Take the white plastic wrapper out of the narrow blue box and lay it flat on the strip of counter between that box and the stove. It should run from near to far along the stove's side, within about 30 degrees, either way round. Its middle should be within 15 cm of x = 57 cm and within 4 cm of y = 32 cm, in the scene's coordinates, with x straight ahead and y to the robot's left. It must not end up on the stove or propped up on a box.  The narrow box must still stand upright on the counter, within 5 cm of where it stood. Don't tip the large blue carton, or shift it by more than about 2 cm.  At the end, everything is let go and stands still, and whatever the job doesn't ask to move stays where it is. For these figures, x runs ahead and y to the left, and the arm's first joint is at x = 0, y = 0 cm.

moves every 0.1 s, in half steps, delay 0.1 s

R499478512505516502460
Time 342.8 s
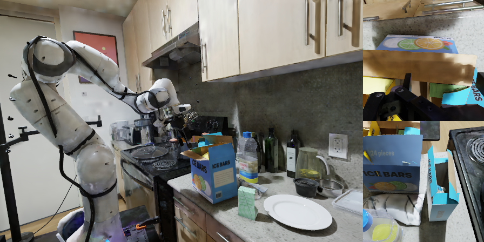C507 R503560469526597501458511590087e398466391

R499454523508532502460
R502436538512544505461
R504424546513550507472
R510428552514554508482
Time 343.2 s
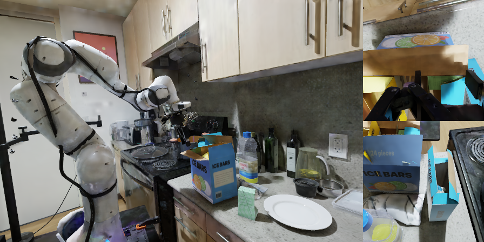C507 R503553472526596502473505596053e398466392

R516436555514556508492
R521448559513556511500
R524458562513556511500
R530468568514556513500
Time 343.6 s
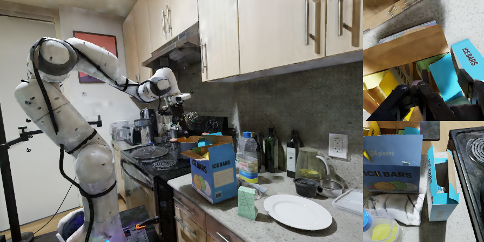C507 R506545480526597503500497600046e401465396

R533474573514556513500
R539478581514556513500
R546480589514556513500
R536484567511540512500
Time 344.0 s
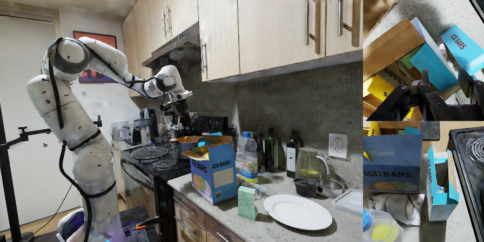C507 R511542490524597504526489596046e409464402

R544486565508540511500
R555488563507544510500
R545488549504536507500
R553492551507538508500
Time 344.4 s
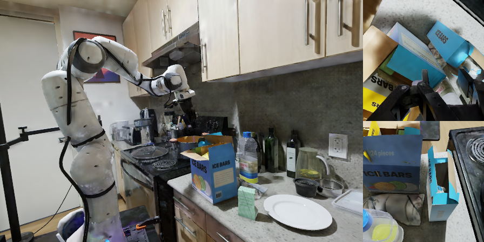C507 R517540500521598506546484587046e421463408

R560494552509542509500
R571496555509550509500
R580500559512554509500
R579506557512552509500
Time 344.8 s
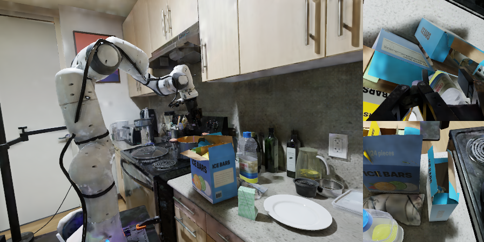C507 R525540506521597507563481575046e431464411

R576510552510546510500
R567510543509540509500
R556508536507534508500
R545506528504528507500
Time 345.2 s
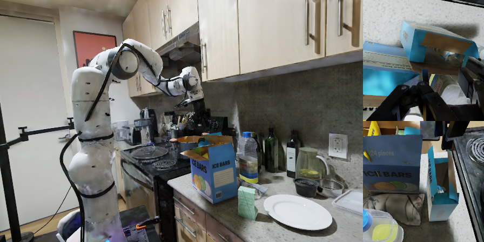C507 R535543512520598509577478560046e443466414

R534502525504522507500
R527500520503518505500
R522500515500516504500
R520500512500514504500
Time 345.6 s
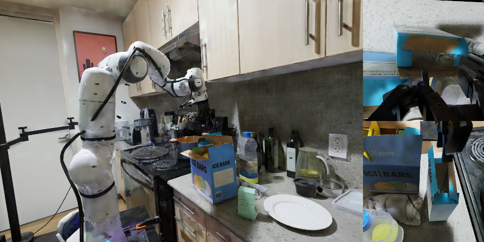C507 R539544515519598511583478552046e449468416

R518500513500514504500
R519500510499514503500
R517500507499512503500
R512500505497508504500
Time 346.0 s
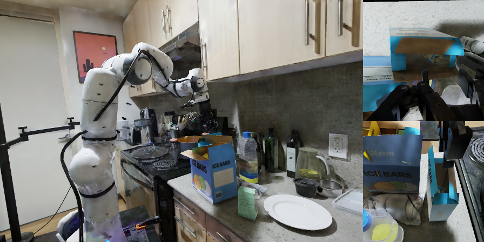C507 R541544517519598511585478547046e452469416

R510498501496506502500
R506498499496504502500
R505496497
R505496497
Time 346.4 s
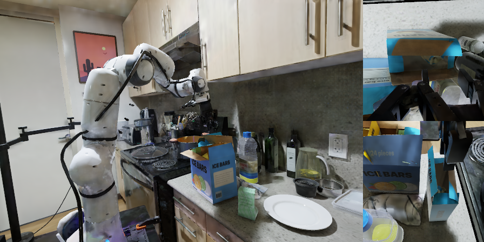C507 R542545517519598511586478546046e453470417

R504496495
R504498498
hold
hold
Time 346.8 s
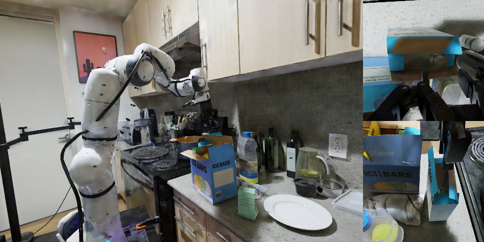C507 R542544517518598510587479546046e454470417

hold
hold
hold
hold
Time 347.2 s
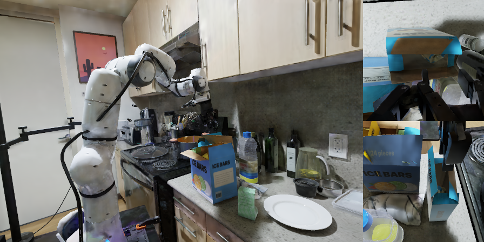C507 R542544517518598510587480545046e455471418

hold
R496516500
R491534500500502500500
R492556498
R495574496
R508572485
R519562472
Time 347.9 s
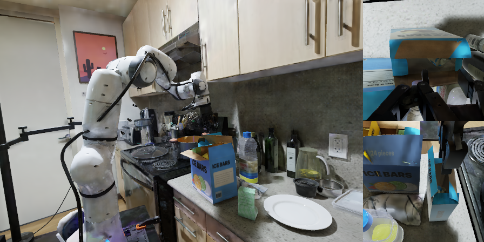C507 R541552516516598508588482545046e456471418

R523544467504500495500
R522528465504498495500
R516520475504496495500
R508516485504496495500
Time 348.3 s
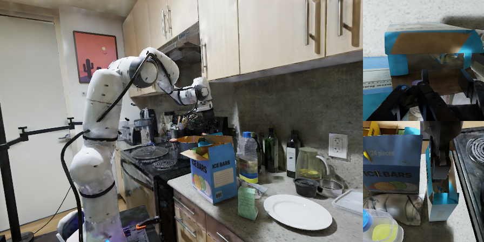C507 R545558512516598507588482543046e457471418

R495522503504496495500
R485528519504496495500
R479528537504496495500
R474524553504498495500
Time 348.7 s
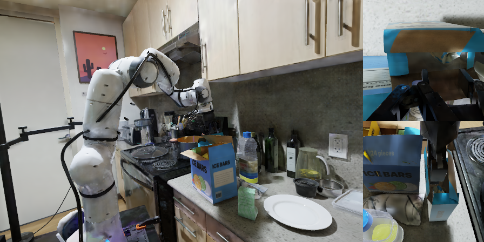C507 R544561513517598507588482544046e457472418

R474518557504498495500
R478510560505498497500
R484504554505498497500
R490500549505500497500
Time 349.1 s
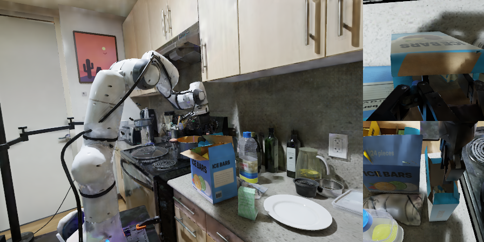C507 R539563520518598507587481545046e458473420

R497504531
R502506517
R513518491
R523526471
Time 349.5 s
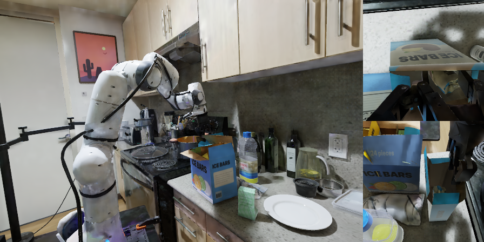C507 R538563523518598508587481545046e459474422

R527532465
R525534466
R524526480506496499500
R523518492506494499500
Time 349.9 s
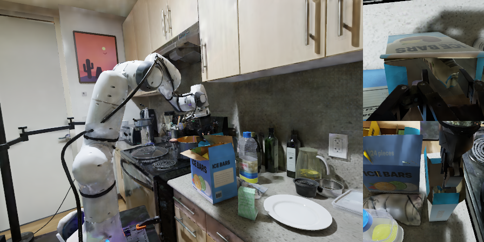C507 R542567519518598506588481543046e460474421

R529498507505494497500
R539484517505494497500
R548478526505494497500
R550482530504494500500
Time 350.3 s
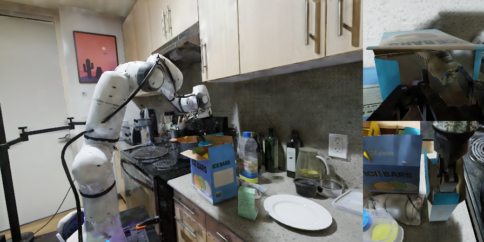C507 R546566519519598508588480543046e462475421

R543490525
R528494519
R514496513
R498496505
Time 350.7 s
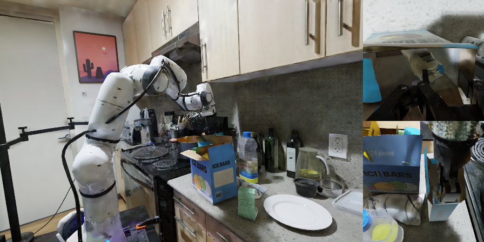C507 R551565522518598509588480543046e465478423

R489496497
R483498493
R480498488
R475498484
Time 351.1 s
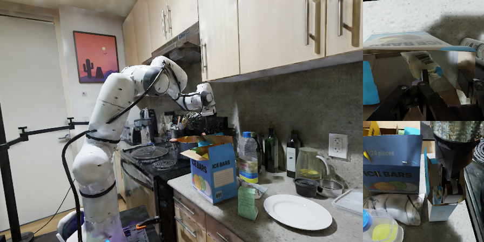C507 R550565522518598509588480543046e466478423

R472498481
R472496481
R475494484
R479494486
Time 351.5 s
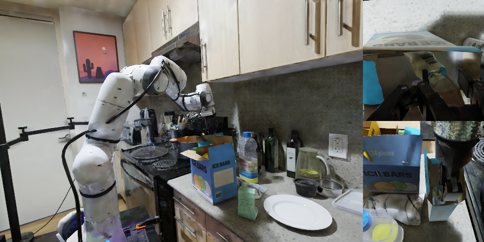C507 R549565521518598508588480544046e465478423

R482494487
R483496489
R484496491
R486496492
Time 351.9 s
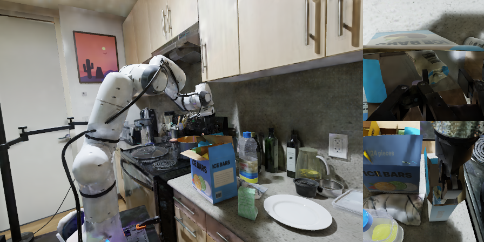C507 R548565521518598508588481544046e464477422

R492496493
R496498497
hold
hold
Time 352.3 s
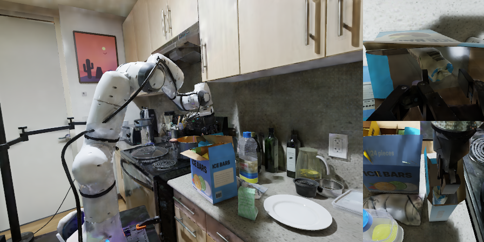C507 R547564519518598509587480545046e462475421

R500502504
R500502504
R502500504
R502500504
R502500504
R504500503
R504500503
R504500503
R502500504
R502500504
R502500504
R502500504
R502500504
R502500504
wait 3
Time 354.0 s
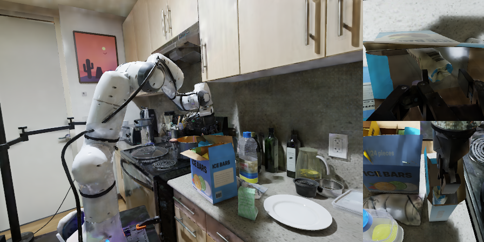C507 R547564520518598510587479545046e462475421

hold
hold
hold
hold
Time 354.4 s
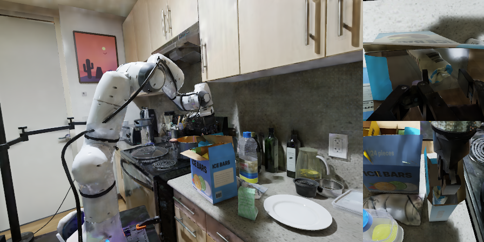C507 R547565520518598510587480545046e462475421

hold
R499512498496500502512
R499524498496498505512
R497542499495498507510
R498550496493498508500
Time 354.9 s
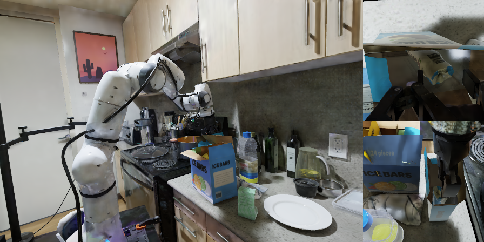C507 R547567520516598509587481545058e464476422

R498550496493500508500
R500544496494500506500
R502534495495500503500
R503526494
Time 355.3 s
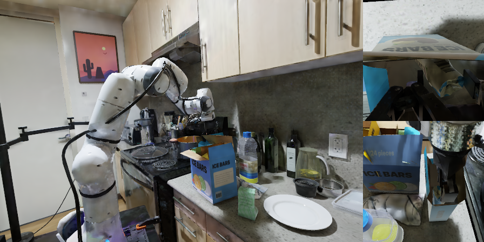C507 R546574520512599508588486546058e466478423

R504520495
R504514495
R504514495
R503516494
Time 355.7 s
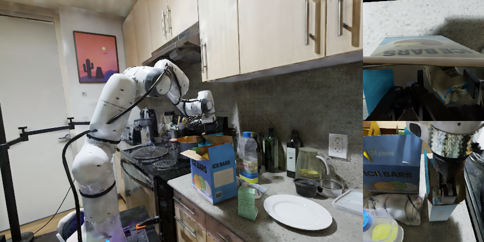C507 R545577520511599508588487546058e468479423

R505518493
R505516493
R505512493
R505508493
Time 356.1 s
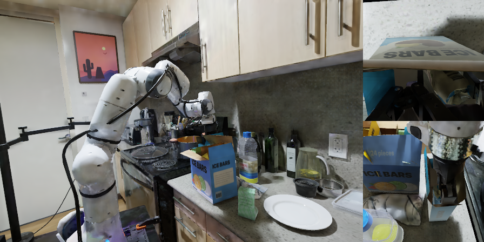C507 R545578520510599507588488546058e468480424

R506506494
R508506493
R508506493
R505506493
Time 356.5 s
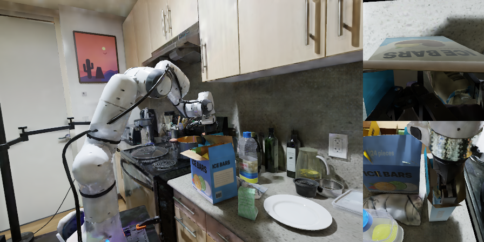C507 R545578520511599507588487546058e468480424

R503504494
R501502493
R498502492
R496500493
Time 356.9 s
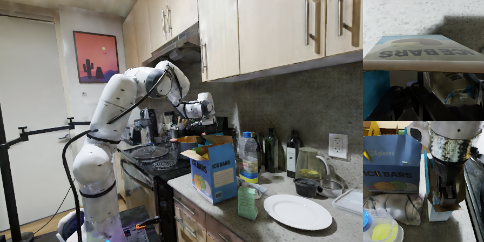C507 R546579520513599507587485547058e468480424

R494500494
R494500494
R495500496
R495500496
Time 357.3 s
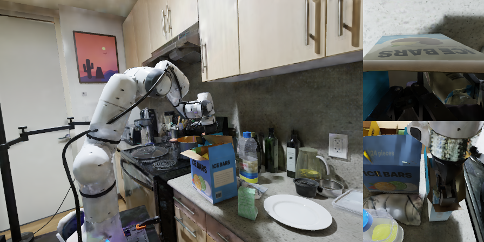C507 R546579520513599507588486546058e467480424

R499498498
hold
hold
hold
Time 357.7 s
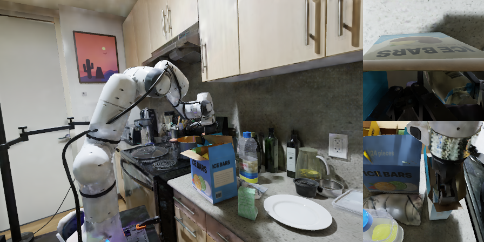C507 R545579519513599506588486546058e467479424

hold
R501498502501500502460
R501498502501500502460
R501498502501500502460
R501498502501500502460
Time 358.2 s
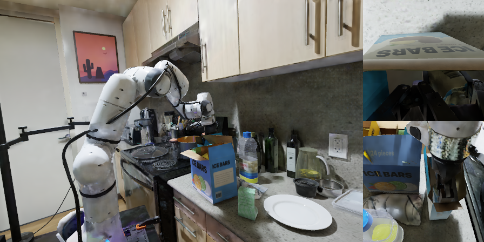C507 R546579519513599506588486546037e467479424

R499500503501500502462
R499500503501500502462
R499500503501500502462
hold
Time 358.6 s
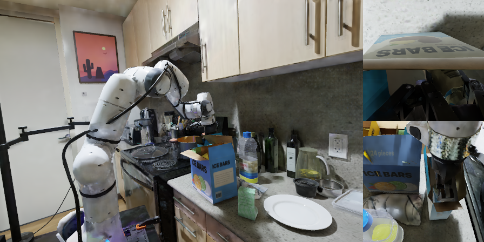C507 R546579519513599506588486546037e467479424

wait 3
R496478500
R492456498
R485424494
R479398486
R472380481498498496490
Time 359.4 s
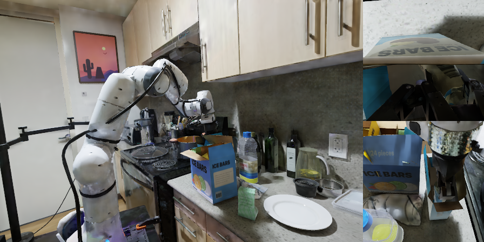C507 R545573520512599508588486545037e464477423

R468370479499496494490
R466364475497494495490
R465360473496490497490
R465356473495480498490
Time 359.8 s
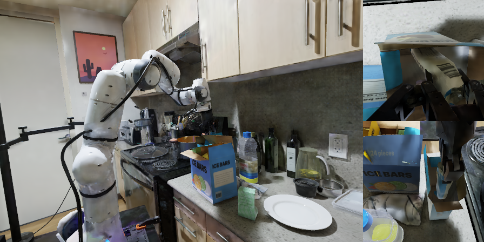C507 R541554518515599509587483546037e456472420

R469354476493472499490
R469358476492462498490
R468362479492456498490
R469378480490452499490
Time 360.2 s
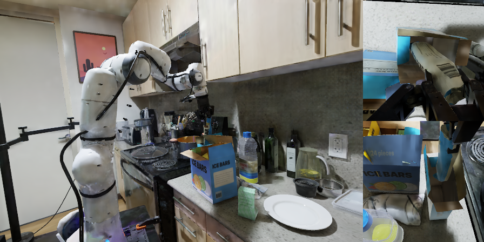C507 R536532516515599508579483559037e449468417

R471392480490450499490
R474412482490448499490
R478426485490448499490
R481442485491448500490
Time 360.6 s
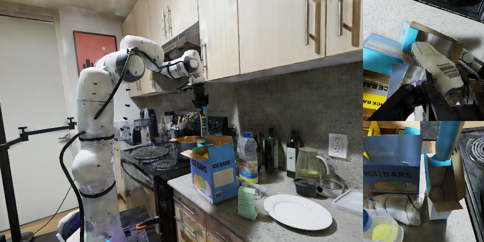C507 R531518514515599508561485578037e445467416

R482452484489448501490
R489468488491462500490
R496480488496478500490
R500490491498490501490
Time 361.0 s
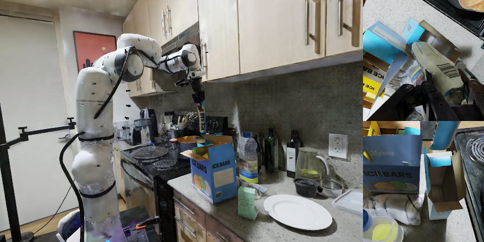C507 R529513514513599508544487589037e445467416

R501494490498494501490
R501494490
R501494490
R500494491
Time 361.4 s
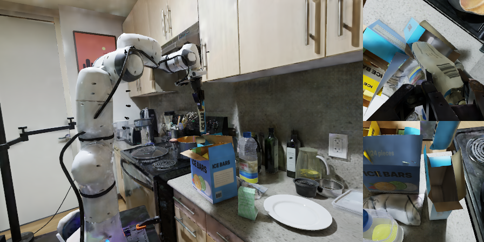C507 R529513513513599508542488590037e445467416

R501494493
R500496496
hold
hold
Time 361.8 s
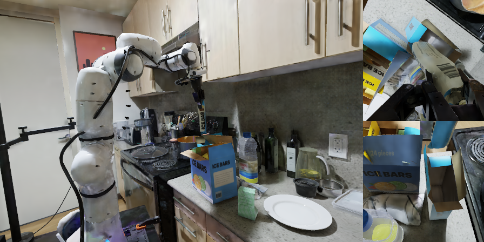C507 R529512512513599507541488590036e444466415

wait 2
R471502497499490498490
R441502496498480496490
R416502491497472495490
R401506485495466491490
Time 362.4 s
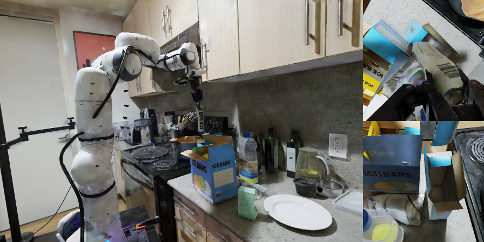C507 R523512513511599508534489593036e440466414

R398510480496462488490
R416512480498466488490
R422518481499462485490
R424520482500456484490
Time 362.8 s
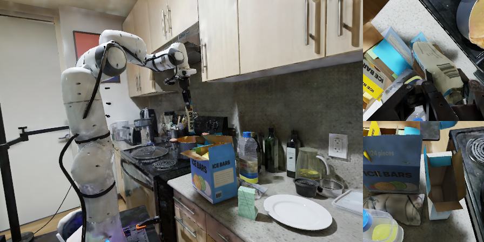C507 R508511512512599507515491598036e428463411

R428530485500452484490
R432538484500450484490
R441556484500448484490
R448570485500448484490
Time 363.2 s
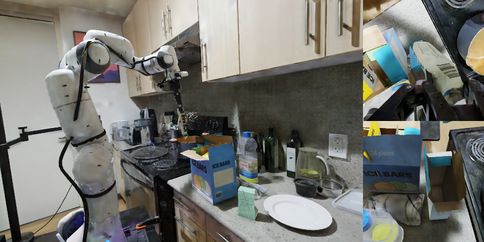C507 R495517511515599509485494599036e416463406

R470558487502464487490
R482566487504464486490
R491574491505458488490
R498588492502452487490
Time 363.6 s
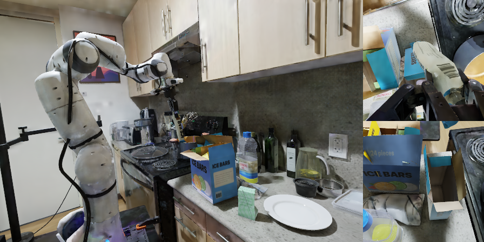C507 R490525510516598510467496594036e411463403

R502596495502448487490
R503598496502450487490
R504598498503452489490
R502580499503460489490
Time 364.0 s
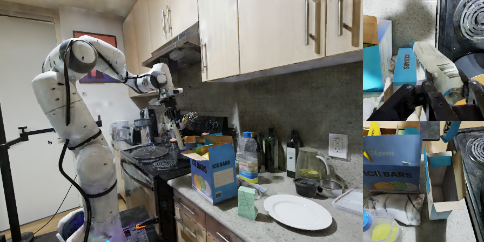C507 R490540509517598513444499583036e410463402

R504580503506470490490
R505584509509478488490
R506592511511484487490
R511598517520488478490
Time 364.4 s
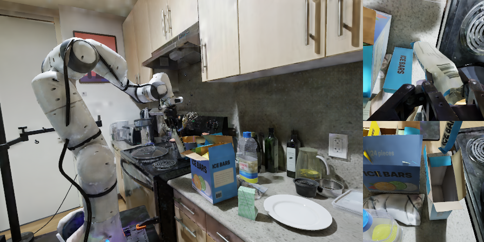C507 R490552509519597516434500575036e411463402

R519600522528492469490
R515574519524494473490
R517572518523498471490
R522570524525500471490
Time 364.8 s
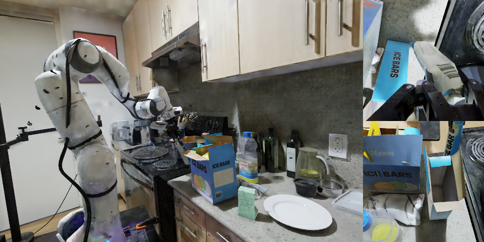C507 R493565511529592527432500573036e412463404

R519552522521500475490
R516558525521500480490
R518550529520500482490
R514540531517498486490
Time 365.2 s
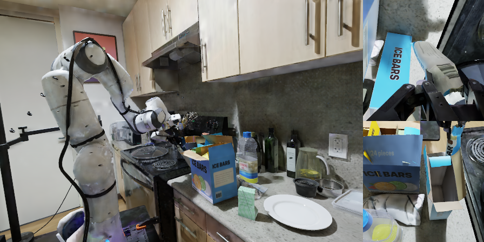C507 R497573513541585534433503574036e415463410

R509540529516498491490
R504534528515498494490
R503534530515498494490
R501530527512496493490
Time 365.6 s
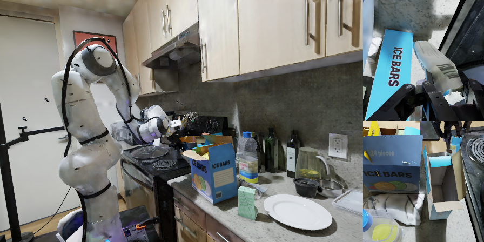C507 R500580515544582537433502574035e418465418

R491540516509500495490
R483550507505502497490
R468558492503506501490
R458568477499510503490
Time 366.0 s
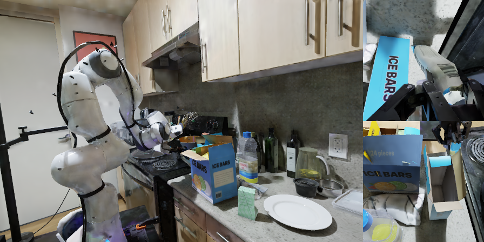C507 R499588516543582538433500575034e419467425

R455572472496512505490
R457570475497512506490
R470548487499508503490
R478544494500508504490
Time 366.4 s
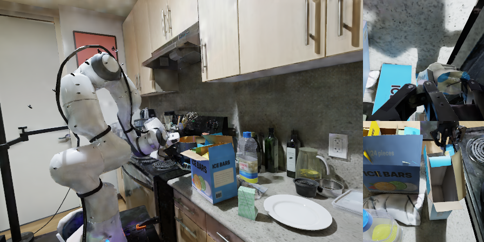C507 R493599510541586531438502578032e418469430

R481538499500506504490
R483538502500506504490
R485526506
R487524509502504504490
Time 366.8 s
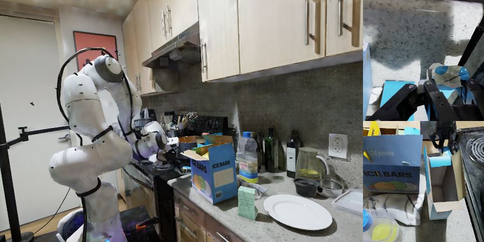C507 R491605508539588528440502580032e419470432

R488522511502504504490
R491522512
R492518514502504504490
R493516517
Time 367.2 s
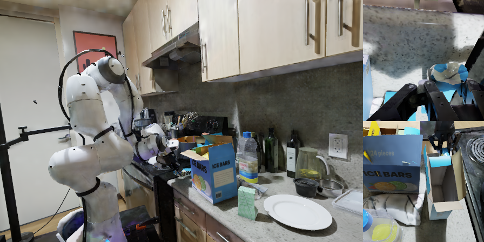C507 R490609506537589526441501581031e421471434

R493514517501504502490
R494514519501502502490
R494510519
R495504521
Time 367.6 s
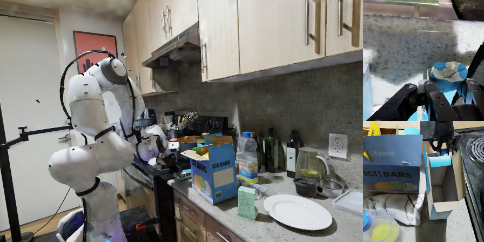C507 R490611506535590524442501581031e422471435

R496500522
R496498522
R497496524
R497496524
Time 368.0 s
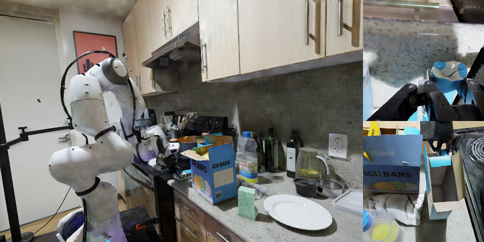C507 R489612506535591524442501581031e423471436

R498496522
R501496518
R501498511
R501498506
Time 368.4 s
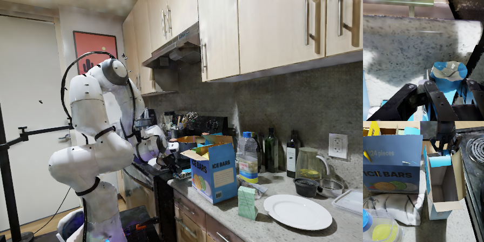C507 R489612508536590525442501582031e422472437

hold
hold
hold
hold
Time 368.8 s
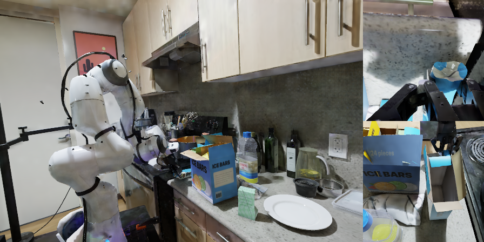C507 R489612508536590525442501581031e422472437

hold
hold
hold
hold
hold
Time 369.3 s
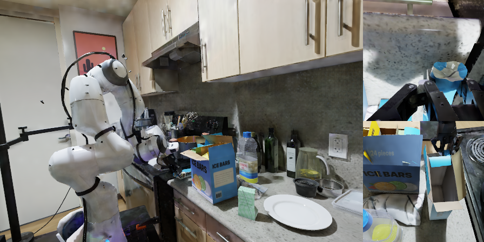C507 R489611509536590525442501581031e422472437

hold
R500500496
R500500496
R498500496
R498500496
R496500497
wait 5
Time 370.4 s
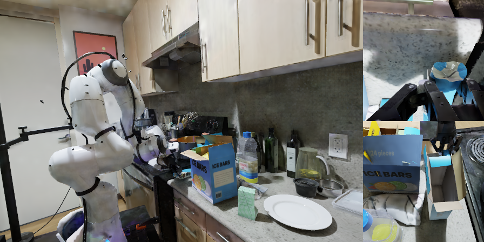C507 R489611508536590525442500581031e422472437

hold
hold
hold
R500500500500500500519
R500500500500500500519
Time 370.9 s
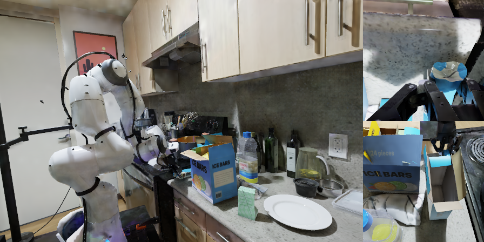C507 R489611508536590525442500581031e422472437

R500500500500500500519
R500500500500500500512
hold
hold
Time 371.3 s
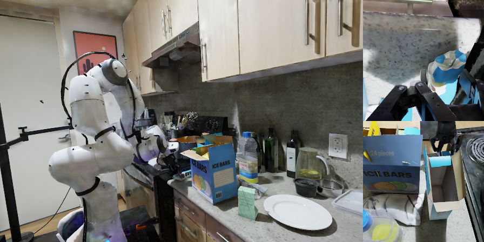C507 R489611508536590526442500581050e421472436

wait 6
R495474496
R491446491
R487416484498502501500
R479400475496502505500
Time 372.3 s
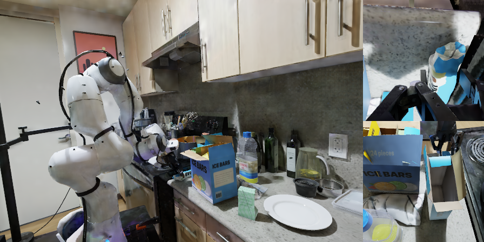C507 R490604508539588527442500582050e419470432

R480388459495506507500e470454348
R485376442493508508500e444464339
R487402446493508508500e451474367
R487422455495508507500e453482393
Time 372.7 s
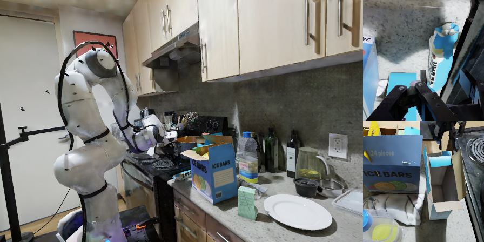C507 R490593506539588526444500583050e416465419

R484440466495506507500e460488417
R485458472496504505500e464494442
R488478474494502501500
R493494474493500499500
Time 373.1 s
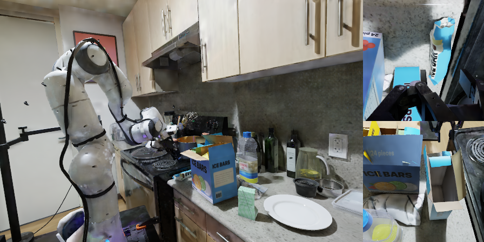C507 R489585504536589527445497584050e413464410

R496502475491502500500
R498504476491502500500
R499502478491502500500
R499500482493500499500
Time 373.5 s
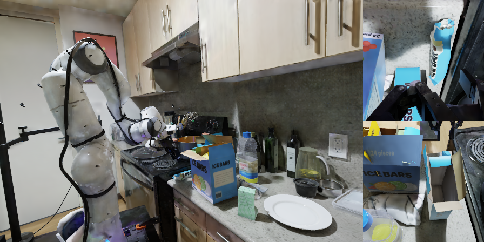C507 R488585503536590525446498584050e412464409

R500498487
R499498494
R500500496
hold
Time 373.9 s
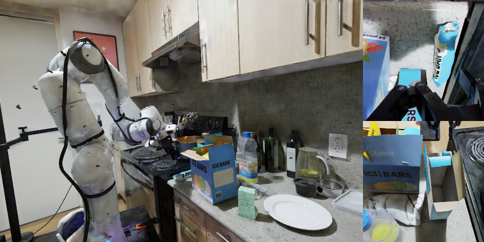C507 R488585501537590523445500584050e410464408

hold
hold
hold
hold
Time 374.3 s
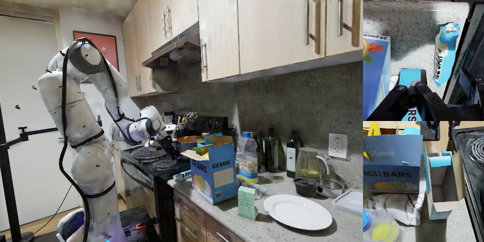C507 R488585501537590523445501584050e410464408

hold
hold
hold
hold
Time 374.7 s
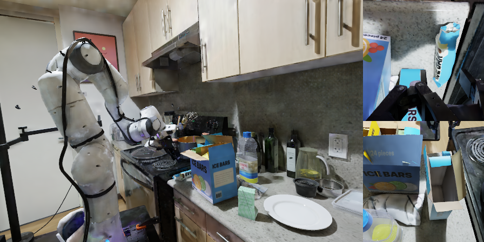C507 R488585501537590523445501584050e410464408

hold
hold
hold
hold
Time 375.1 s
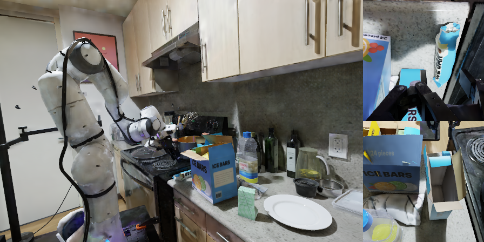C507 R488585501537590523445501584050e410464408

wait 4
R500500504
R500498504
R500498504
R502498504
R502498504
done
